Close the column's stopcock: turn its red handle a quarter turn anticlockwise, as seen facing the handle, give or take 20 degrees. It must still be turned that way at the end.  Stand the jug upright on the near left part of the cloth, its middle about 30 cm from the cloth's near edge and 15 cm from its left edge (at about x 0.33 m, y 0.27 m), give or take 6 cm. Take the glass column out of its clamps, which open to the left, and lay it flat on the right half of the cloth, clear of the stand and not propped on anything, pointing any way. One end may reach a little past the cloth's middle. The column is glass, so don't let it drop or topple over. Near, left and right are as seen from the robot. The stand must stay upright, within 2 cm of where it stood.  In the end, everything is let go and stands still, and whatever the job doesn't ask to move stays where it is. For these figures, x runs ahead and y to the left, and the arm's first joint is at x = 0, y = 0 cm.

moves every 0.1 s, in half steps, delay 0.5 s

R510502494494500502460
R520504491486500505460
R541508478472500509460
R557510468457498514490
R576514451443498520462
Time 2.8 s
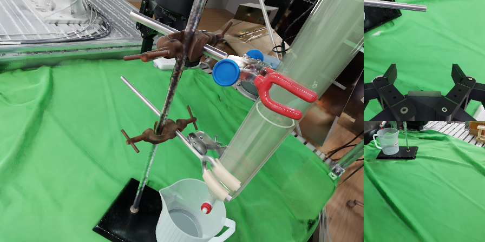C538 R505557349499600500571501430087

R589516440431498523477
R595518424425498525488
R598518414421498527488
R596518402419496527500
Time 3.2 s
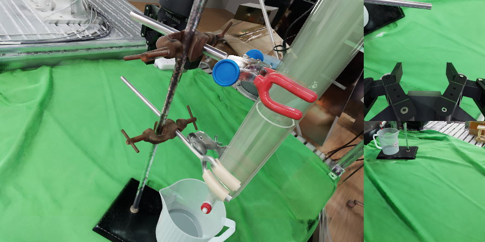C538 R508558347497600493571497430057

R595518392419496529500
R591518378417496529500
R590518368417498529500
R582516365423498525500
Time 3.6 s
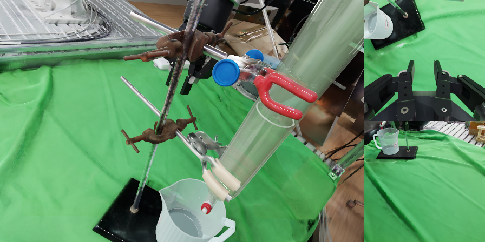C538 R519560339488593465573484433034

R578514365427496523500
R565510385439496519500
R554508400449496516500
R541504430464498510500
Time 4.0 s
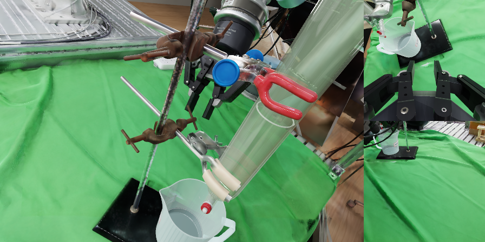C538 R529563325478574436576471441035

R530502457478498507500
R519500477488500503500
R510500490
R504500496
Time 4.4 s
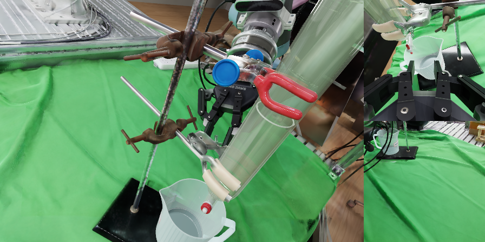C538 R536565310473551419579464451035

hold
hold
hold
hold
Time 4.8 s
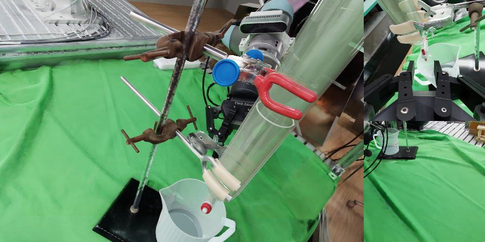C538 R539565306472543414580462455035

hold
R496506490
R493510478
R486520459
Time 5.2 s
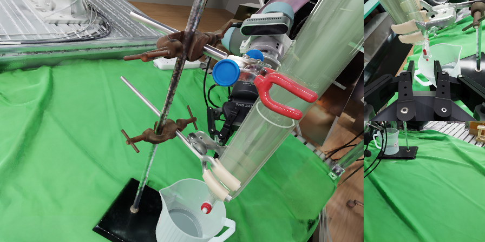C538 R539565305472542414580461455035

R480524445
R478526443
R480526445
R486518459
R491512474
R495506484
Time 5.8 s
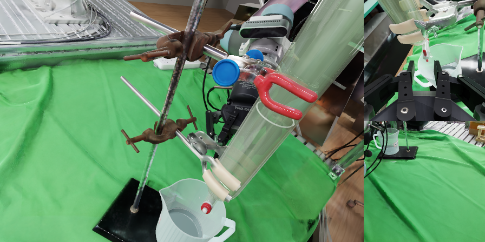C538 R538567302472543414580461455035

R496502492
R498500496
hold
hold
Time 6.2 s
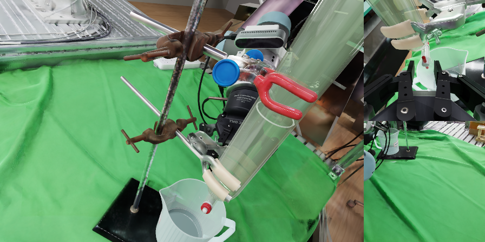C538 R536570296472543414580461455035

hold
hold
R500500500500500500465
R500500500500500500464
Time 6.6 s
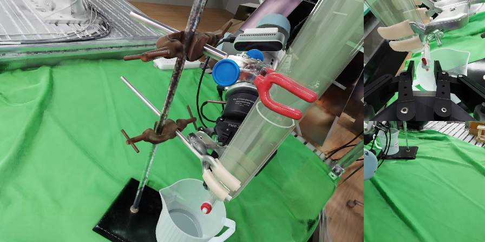C538 R536570295472542414580461455035

R500500500500500500465
hold
R500500500500500500480
R502500498500498500488
R500500498500498500488
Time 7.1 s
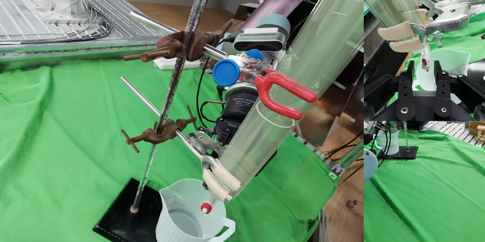C538 R536570295472542414580461455034

R500498500509502512488
R500498500517506527490
R498498502526508539490
R498498502532510547490
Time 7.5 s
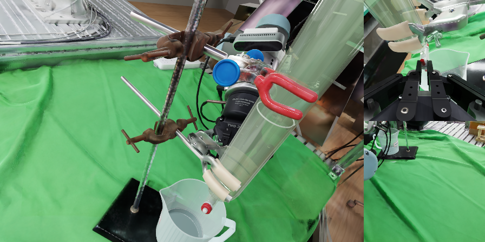C538 R536570295472542414580461455012

R498498502534512553490
R498498504536512556490
R498498504536512556490
R498498504536512556490
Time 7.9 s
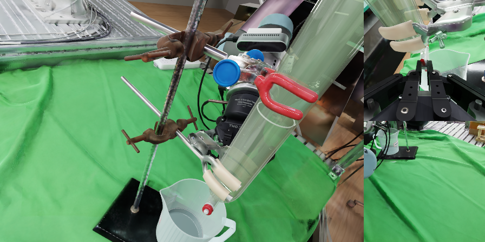C538 R536570295469544416582468453012

R500498502536512556490
R500498502536512556490
R500498502536512556490
R500498504536514556490
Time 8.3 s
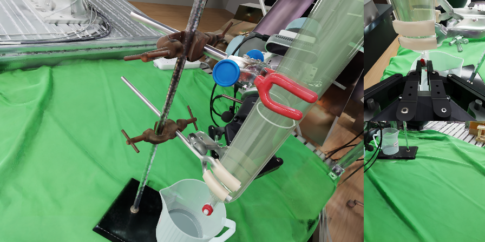C538 R536570295455547424584494446012

R500498504536514556490
R498498504536514556490
R500498504538512556490
R500498502538512556490
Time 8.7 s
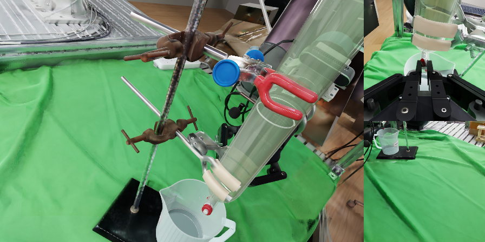C538 R536570295441546433580521444012

R500498502538512556490
R500498502536512556490
R500498502536512556490
R500498504536512556490
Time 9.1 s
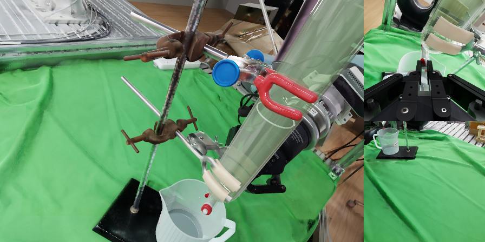C538 R536570295428540443569547445012

R502498504536514556490
R502498504536514556490
R502498506526510543490
R502498506517508529490
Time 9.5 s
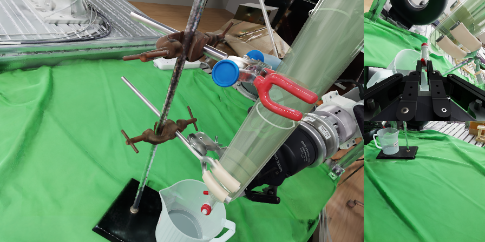C538 R536570295417530452553570452012

R502498506509506516490
R500498506504504508490
R500498504
R500496504
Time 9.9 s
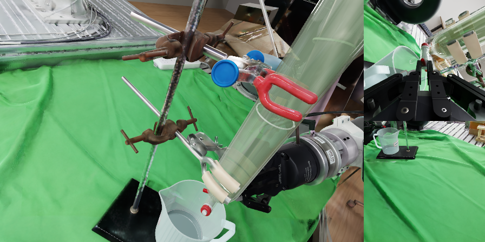C538 R536570295410517460533586462012

R500496504
R500496502
hold
hold
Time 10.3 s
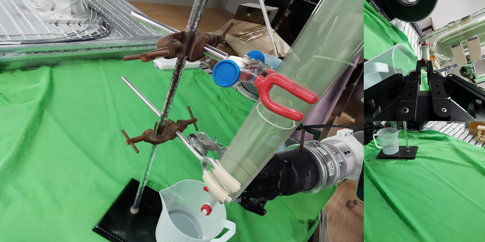C538 R536570295408512462526590465012

hold
hold
hold
R500498500500498500514
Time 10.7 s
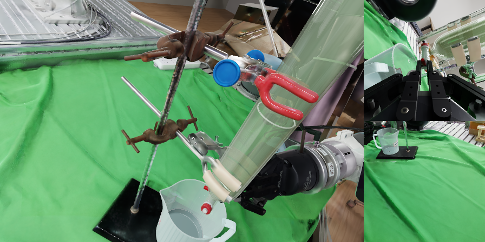C538 R536570295408511463525590465012

R500500500500498500513
R514498505508498500513
R528496511514496501513
R541498514532494499505
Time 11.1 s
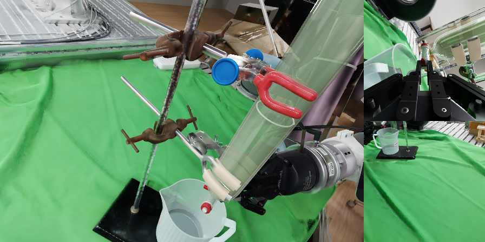C538 R536570295408511463526590465012

R551502514546492498500
R550506506562488497500
R544510500572486495500
R536516494580484495500
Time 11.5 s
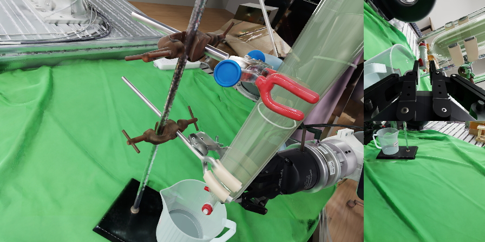C538 R536569295408511462526590465022

R532520489584482494500
R528522489588482494500
R527522487588482494500
R525522487588482494500
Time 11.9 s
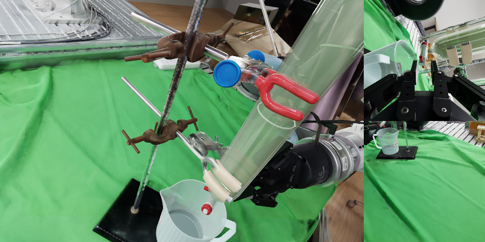C538 R541568297409518462527594480025

R523522487588482494500
R522522489588482496500
R522524489588482496500
R522524489588482496500
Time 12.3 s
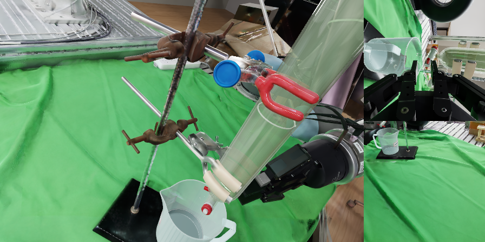C538 R546570295413535465530594519025

R522524489588482494500
R520524489588482494500
R520524489588482494500
R520526489590482494500
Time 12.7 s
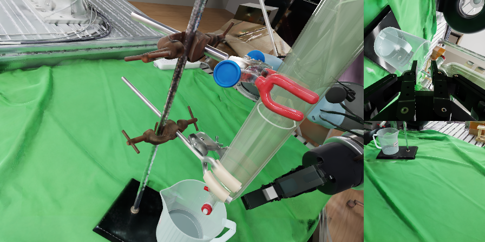C538 R548571293416546472529582549025

R520526489590482494500
R520526491584482496500
R518524491580484495500
R516522495566486497500
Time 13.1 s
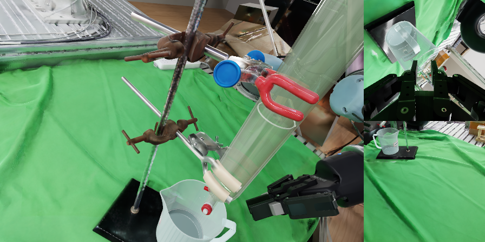C538 R550573291419556484526559576025

R512520495554488496500
R510516498538492498500
R506514498524496499500
R504512500514498499500
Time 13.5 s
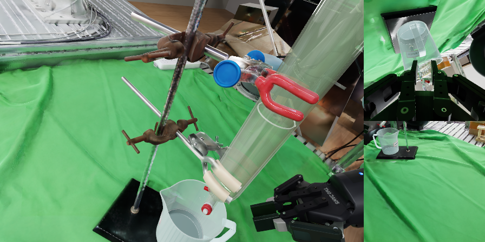C538 R553576290421561502520524595025

R502510500508498500500
R502510500
R502510502
R502508502
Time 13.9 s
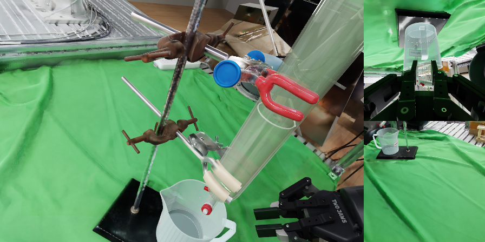C538 R554577289421561510516504599025

R500506502
R500504502
hold
hold
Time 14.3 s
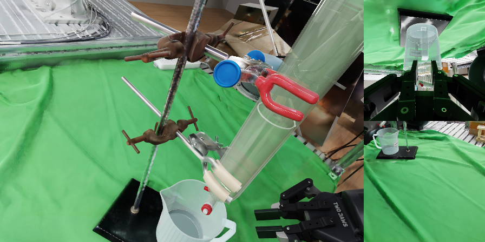C538 R554577289421561511516502599025

hold
hold
hold
R492504500498504496511
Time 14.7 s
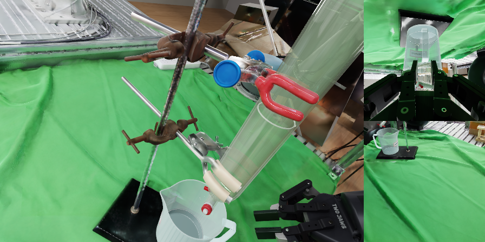C538 R554578289421560512515501599025

R486512501498508492511
R472526503499514486511
R458536506499516482511
R456540508499514486500
R458538508499512488500
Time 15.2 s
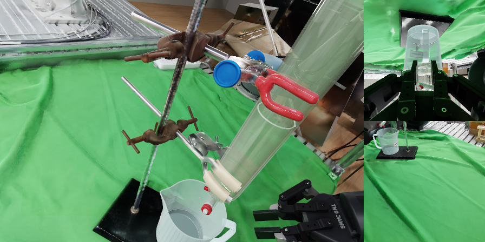C538 R554578289421560512515500599025

R468528505498508494500
R480518501
R488510499
R494506500
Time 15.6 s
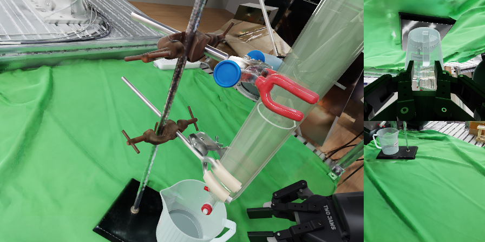C538 R551581290425565516520500598036

R496504500
hold
hold
hold
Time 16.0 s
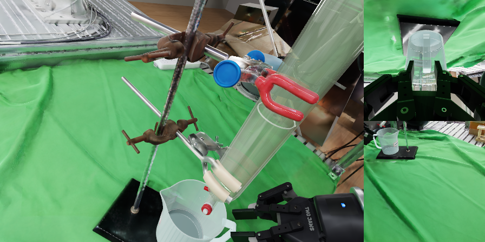C538 R547584290428567518523500597036

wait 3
R500500500500498500464
R500500500500498500464
R500500500500498500464
hold
R500496500500500500479
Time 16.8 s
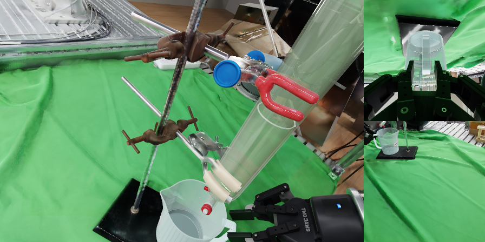C538 R547585290428567518524500597036

R500496500500500500486
R500496500500500500486
R500496500500500500486
hold
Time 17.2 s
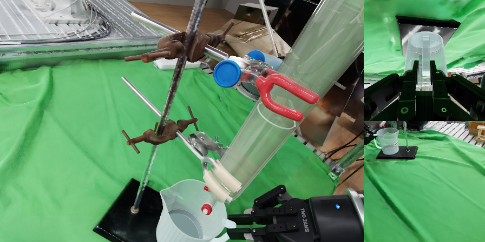C538 R547586290428567517523500597017

hold
hold
hold
hold
R510500508500496500490
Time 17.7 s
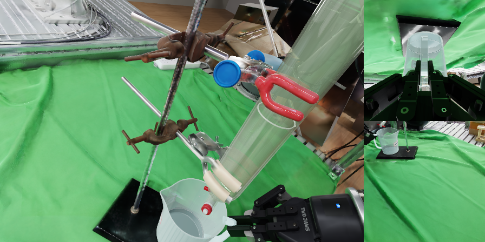C538 R547585291428567517523500597014

R519498519500490500490
R536500538500478500490
R552500552500466500490
R561500567500458500490
R569500575500452500490
R577500585500446500490
R582498594500440500490
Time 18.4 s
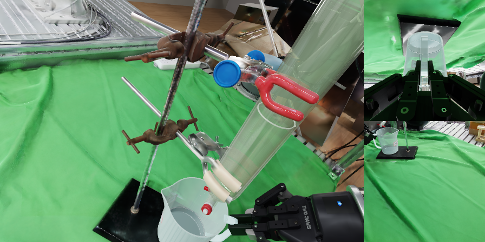C538 R548585292427567516521500598014

R590496604500434500490
R595494614500426500490
R601492620500422500490
R605492626500420500490
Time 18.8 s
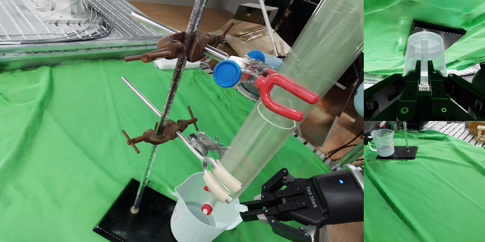C538 R556584300426567502503500600014

R611496631500420502490
R616500635500422502490
R624506635498428502490
R629512633498432500490
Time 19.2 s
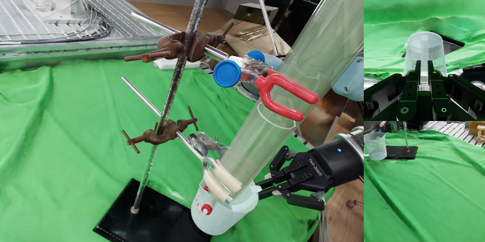C538 R566583312428567482475500597014

R621518623498442500490
R611524611500450500490
R585534584500464500490
R562542561500476500490
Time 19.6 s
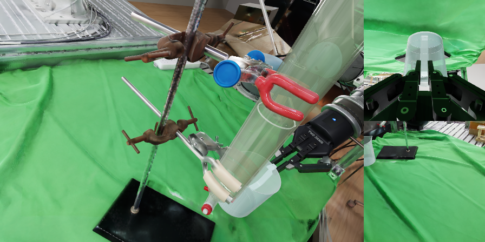C538 R578582326436567462449500586014

R538536538500486500490
R523526521500494500490
R512516510
R506508504
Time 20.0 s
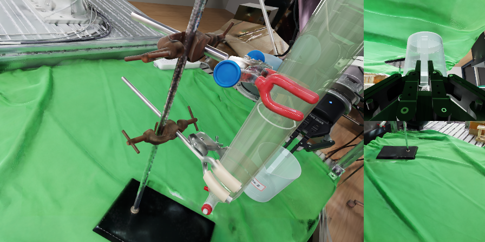C538 R594584342449567446427501569014

R502506502
R502504502
hold
hold
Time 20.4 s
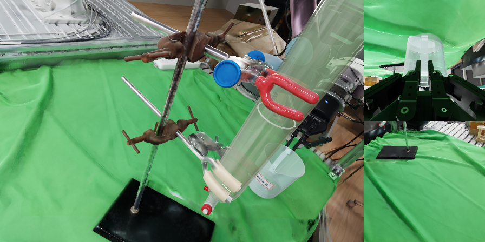C538 R598588346452567443424500565014

hold
hold
hold
hold
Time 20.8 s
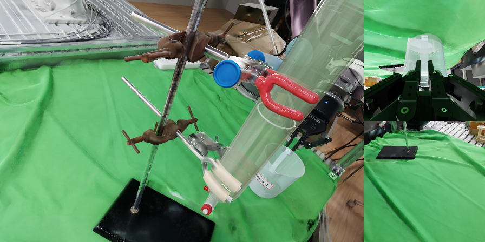C538 R599588346452567443424500565014

R500498500500500500540
R500498500500500500540
R504484504500500500540
R508468510500500500540
R498436504496500504540
R486406495492500508532
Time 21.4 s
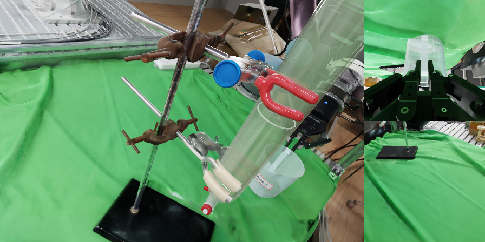C538 R599589347452567443424500565014

R451392466483502515518
R420386439477502521518
R393388415473504525507
R376388399469504527500
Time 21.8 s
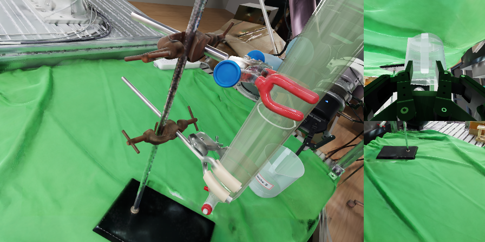C538 R599587347452567443424500565046

R366390392469504529500
R363392388467504531500
R361392388467504531500
R359392386467504533500
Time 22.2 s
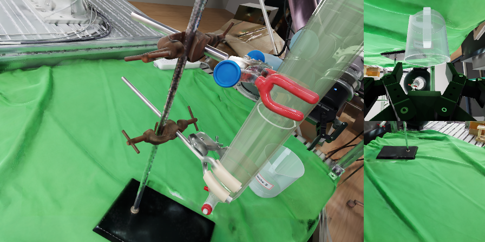C538 R593574343448559439424500565071

R359392388467504533500
R359392388467504533500
R359396388467504531500
R361400386469504529500
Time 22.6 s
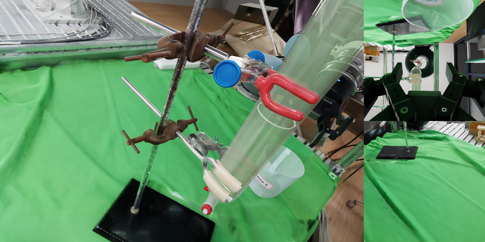C538 R577561329441544433425500566072

R363418384473504525500
R367436384477504521500
R375462387485502515500
R383482389490502510500
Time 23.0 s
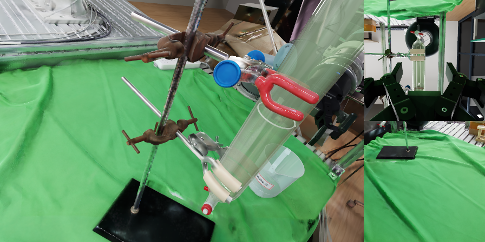C538 R561548315435526429426500567072

R404496406496500506500
R421504423
R448504448
R467504467
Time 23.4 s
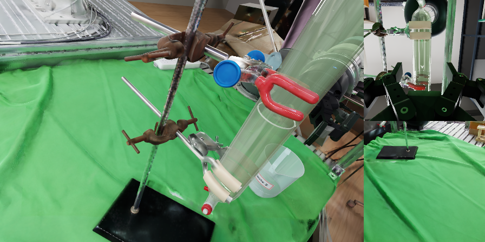C538 R545538301432512428427500569071

R483502481
R490502490
R496504496
R498504498
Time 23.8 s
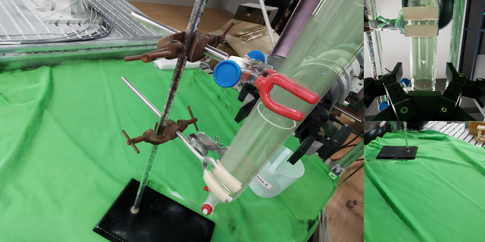C538 R534537292431509428427500569071

hold
hold
hold
hold
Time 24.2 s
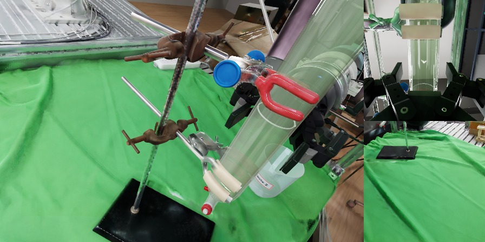C538 R531537289431509428427500569071

hold
hold
R500498500498500500460
R500498500498500500460
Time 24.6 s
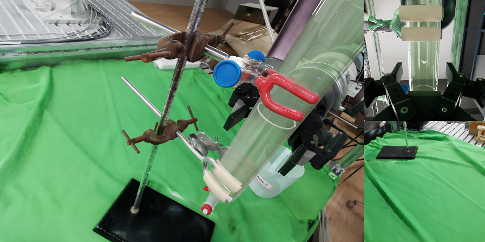C538 R531538288432509428427500569071

R500498500500500500460
hold
R500500500500500498460
R500502498500500498460
R500500498500500498460
R500500498500500500460
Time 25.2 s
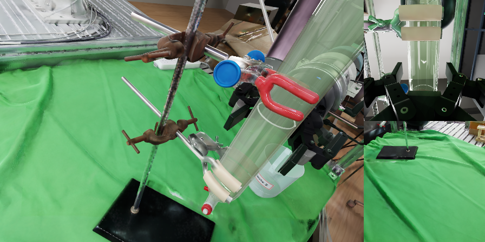C538 R531538288432508428427500569056

hold
hold
hold
R500508500
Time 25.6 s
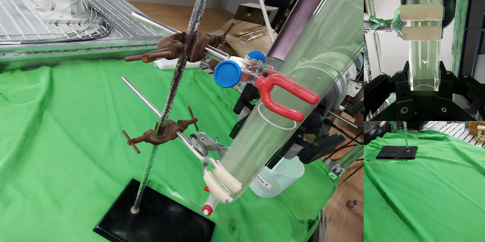C538 R531538288431509428427500569045

R500514500
R502514498
R506514494
R508514492
R512514489
R514506489
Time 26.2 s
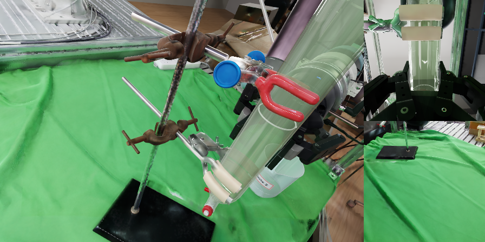C538 R531538288431508428427500569045

R512500491
R512496491
R510490492
R508488494
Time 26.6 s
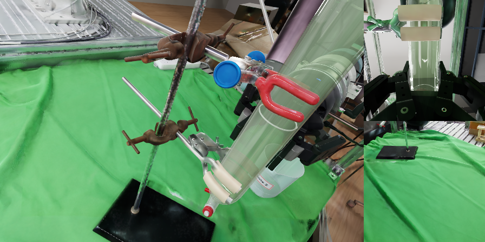C538 R532538288431507428427500569045

R508488494
R504490498
R502492500
R502494500
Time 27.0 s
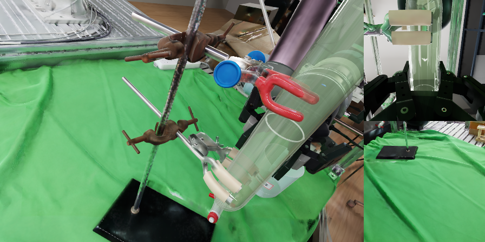C538 R533539286432509428427500569045

R500494502
R500494502
R500494502
R500496500
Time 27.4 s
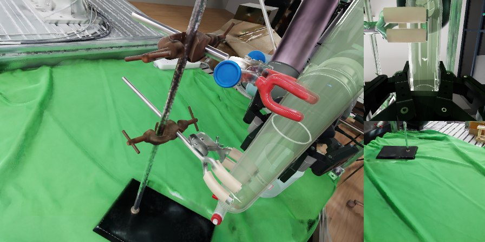C538 R534538285432509428427500569045

hold
hold
hold
hold
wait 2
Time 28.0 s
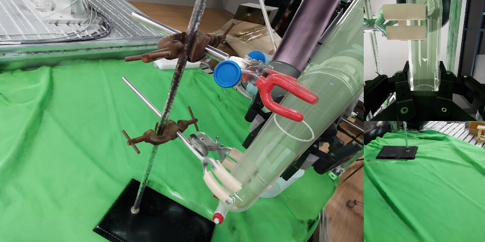C538 R534537285431509428427500569045

R512502491
R527502483
R547500468
R564500457
R583498485506500494490
R597494516510502490490
R601492570517502483490
R601486614521504477490
R572492651523514471490
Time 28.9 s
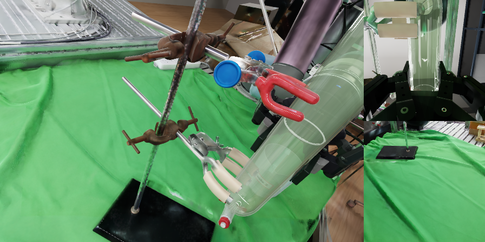C538 R538537283431508428427500569045

R543498676525522467490
R492508682523536465490
R452514684524548463490
R418520679522556463490
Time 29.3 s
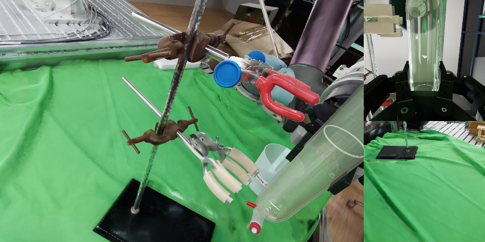C538 R550536286432515429428501569045

R399524676522560463490
R389528674522560461490
R385534671522556459490
R387546669524548453490
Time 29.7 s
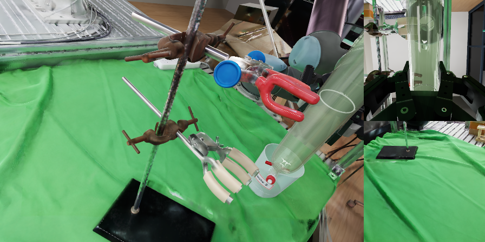C538 R553535306428531438436503576045

R391558666526542449490
R399574662528532441490
R405586658529522437490
R414598653529510429490
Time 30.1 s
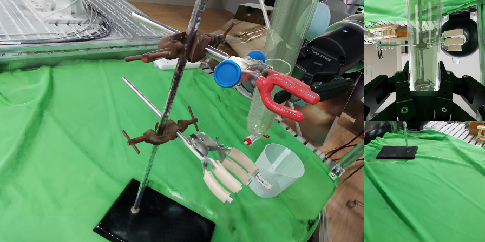C538 R543538323422546457454504589045

R420606647527502425490
R426612639525494421490
R430616633523490419490
R435620627523486419490
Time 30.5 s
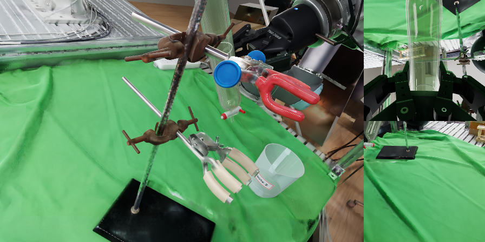C538 R527546345430568479472501596045

R435622625523484419490
R435626619521484423490
R433628611519484429490
R434632595514488441490
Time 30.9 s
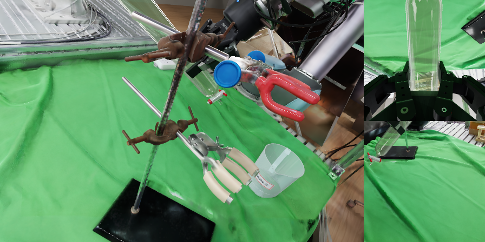C538 R517559362454588490473497596045

R435634581512490450490
R435636561509494464490
R436636545507496476490
R447626532505498486490
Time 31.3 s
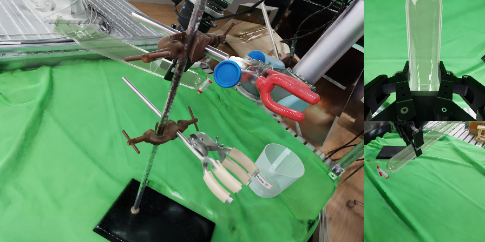C538 R509574377485599497466497594045

R457614522502500492490
R473594513
R486576509
R494552506
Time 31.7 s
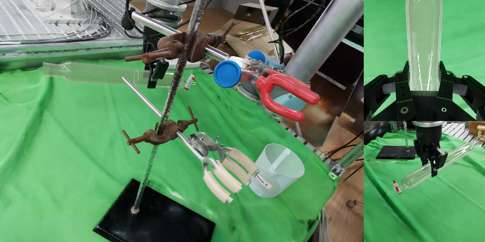C538 R501590386505600502462500592045

R500532504
R502518502
R502510502
R502506502
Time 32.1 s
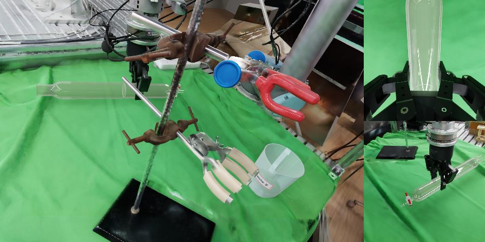C538 R495602388507600503461500592045

R502506502
R504504502
R502502500
hold
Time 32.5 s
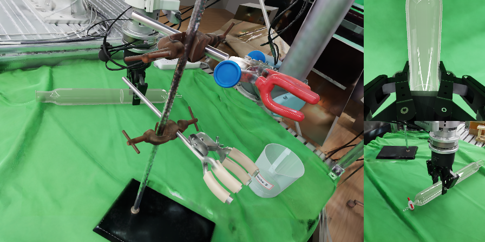C538 R495606388508600503462500592045

hold
hold
R500498500500500500529
R500498500500500500529
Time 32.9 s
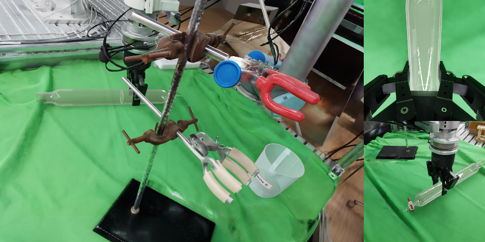C538 R495606389508600503462500592045

R500490500500500500529
R500480500500500500529
R500464500500500500522
R500448500500500500507
R500422500
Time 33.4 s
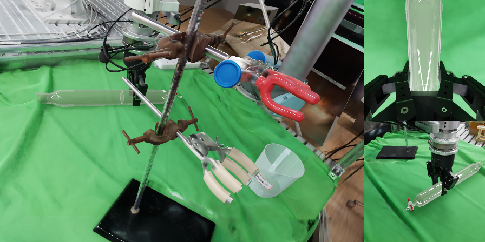C538 R495607389508600503462500592045

R500402500
R500388500
R500382500
R500396500
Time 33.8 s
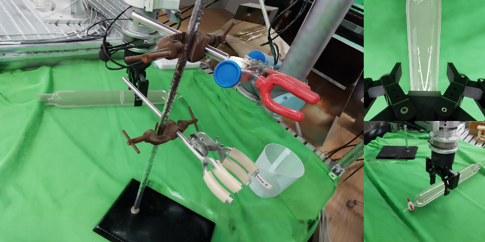C538 R495604389509600503462500592074

R500412502
R500440502
R500462502
R500478502
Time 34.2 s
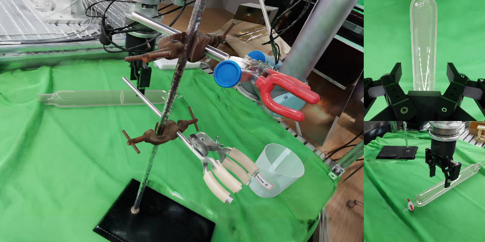C538 R495593388509600503462500592074

R500488502
R500494502
hold
hold
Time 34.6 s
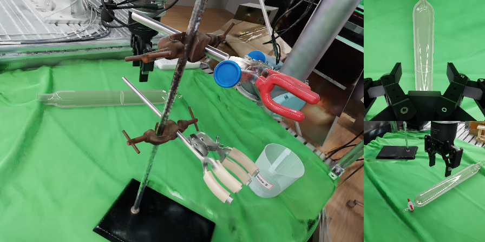C538 R495583388509600503462501592074

R500504500
R500504498
R500504498
R500504498
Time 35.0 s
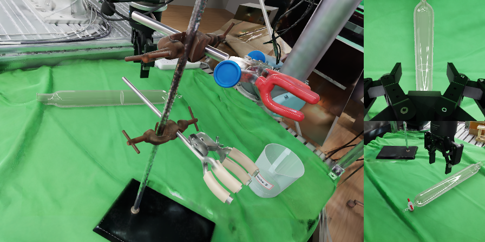C538 R495581389509600503462500592074

hold
hold
hold
hold
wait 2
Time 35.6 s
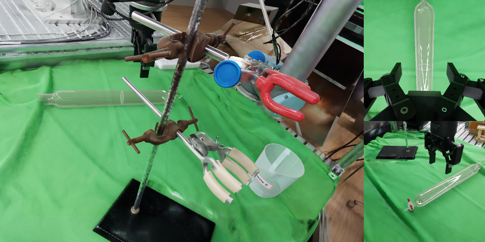C538 R495581389508600503462500592074

hold
hold
hold
hold
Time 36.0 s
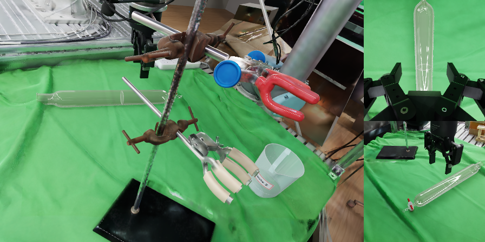C538 R495582389508600503462500592074

hold
hold
hold
hold
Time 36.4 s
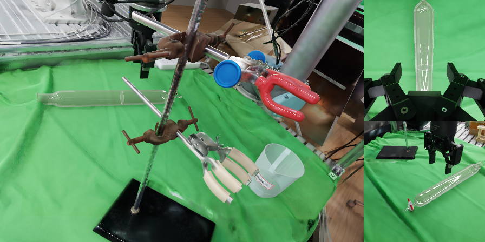C538 R495582389508600503462500592074

hold
hold
hold
hold
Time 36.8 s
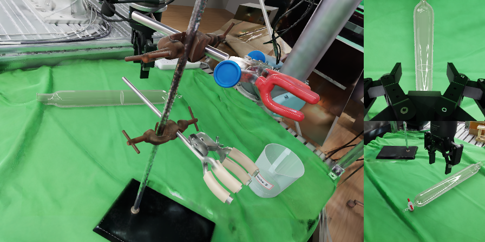C538 R495582389509600503462500592074

done
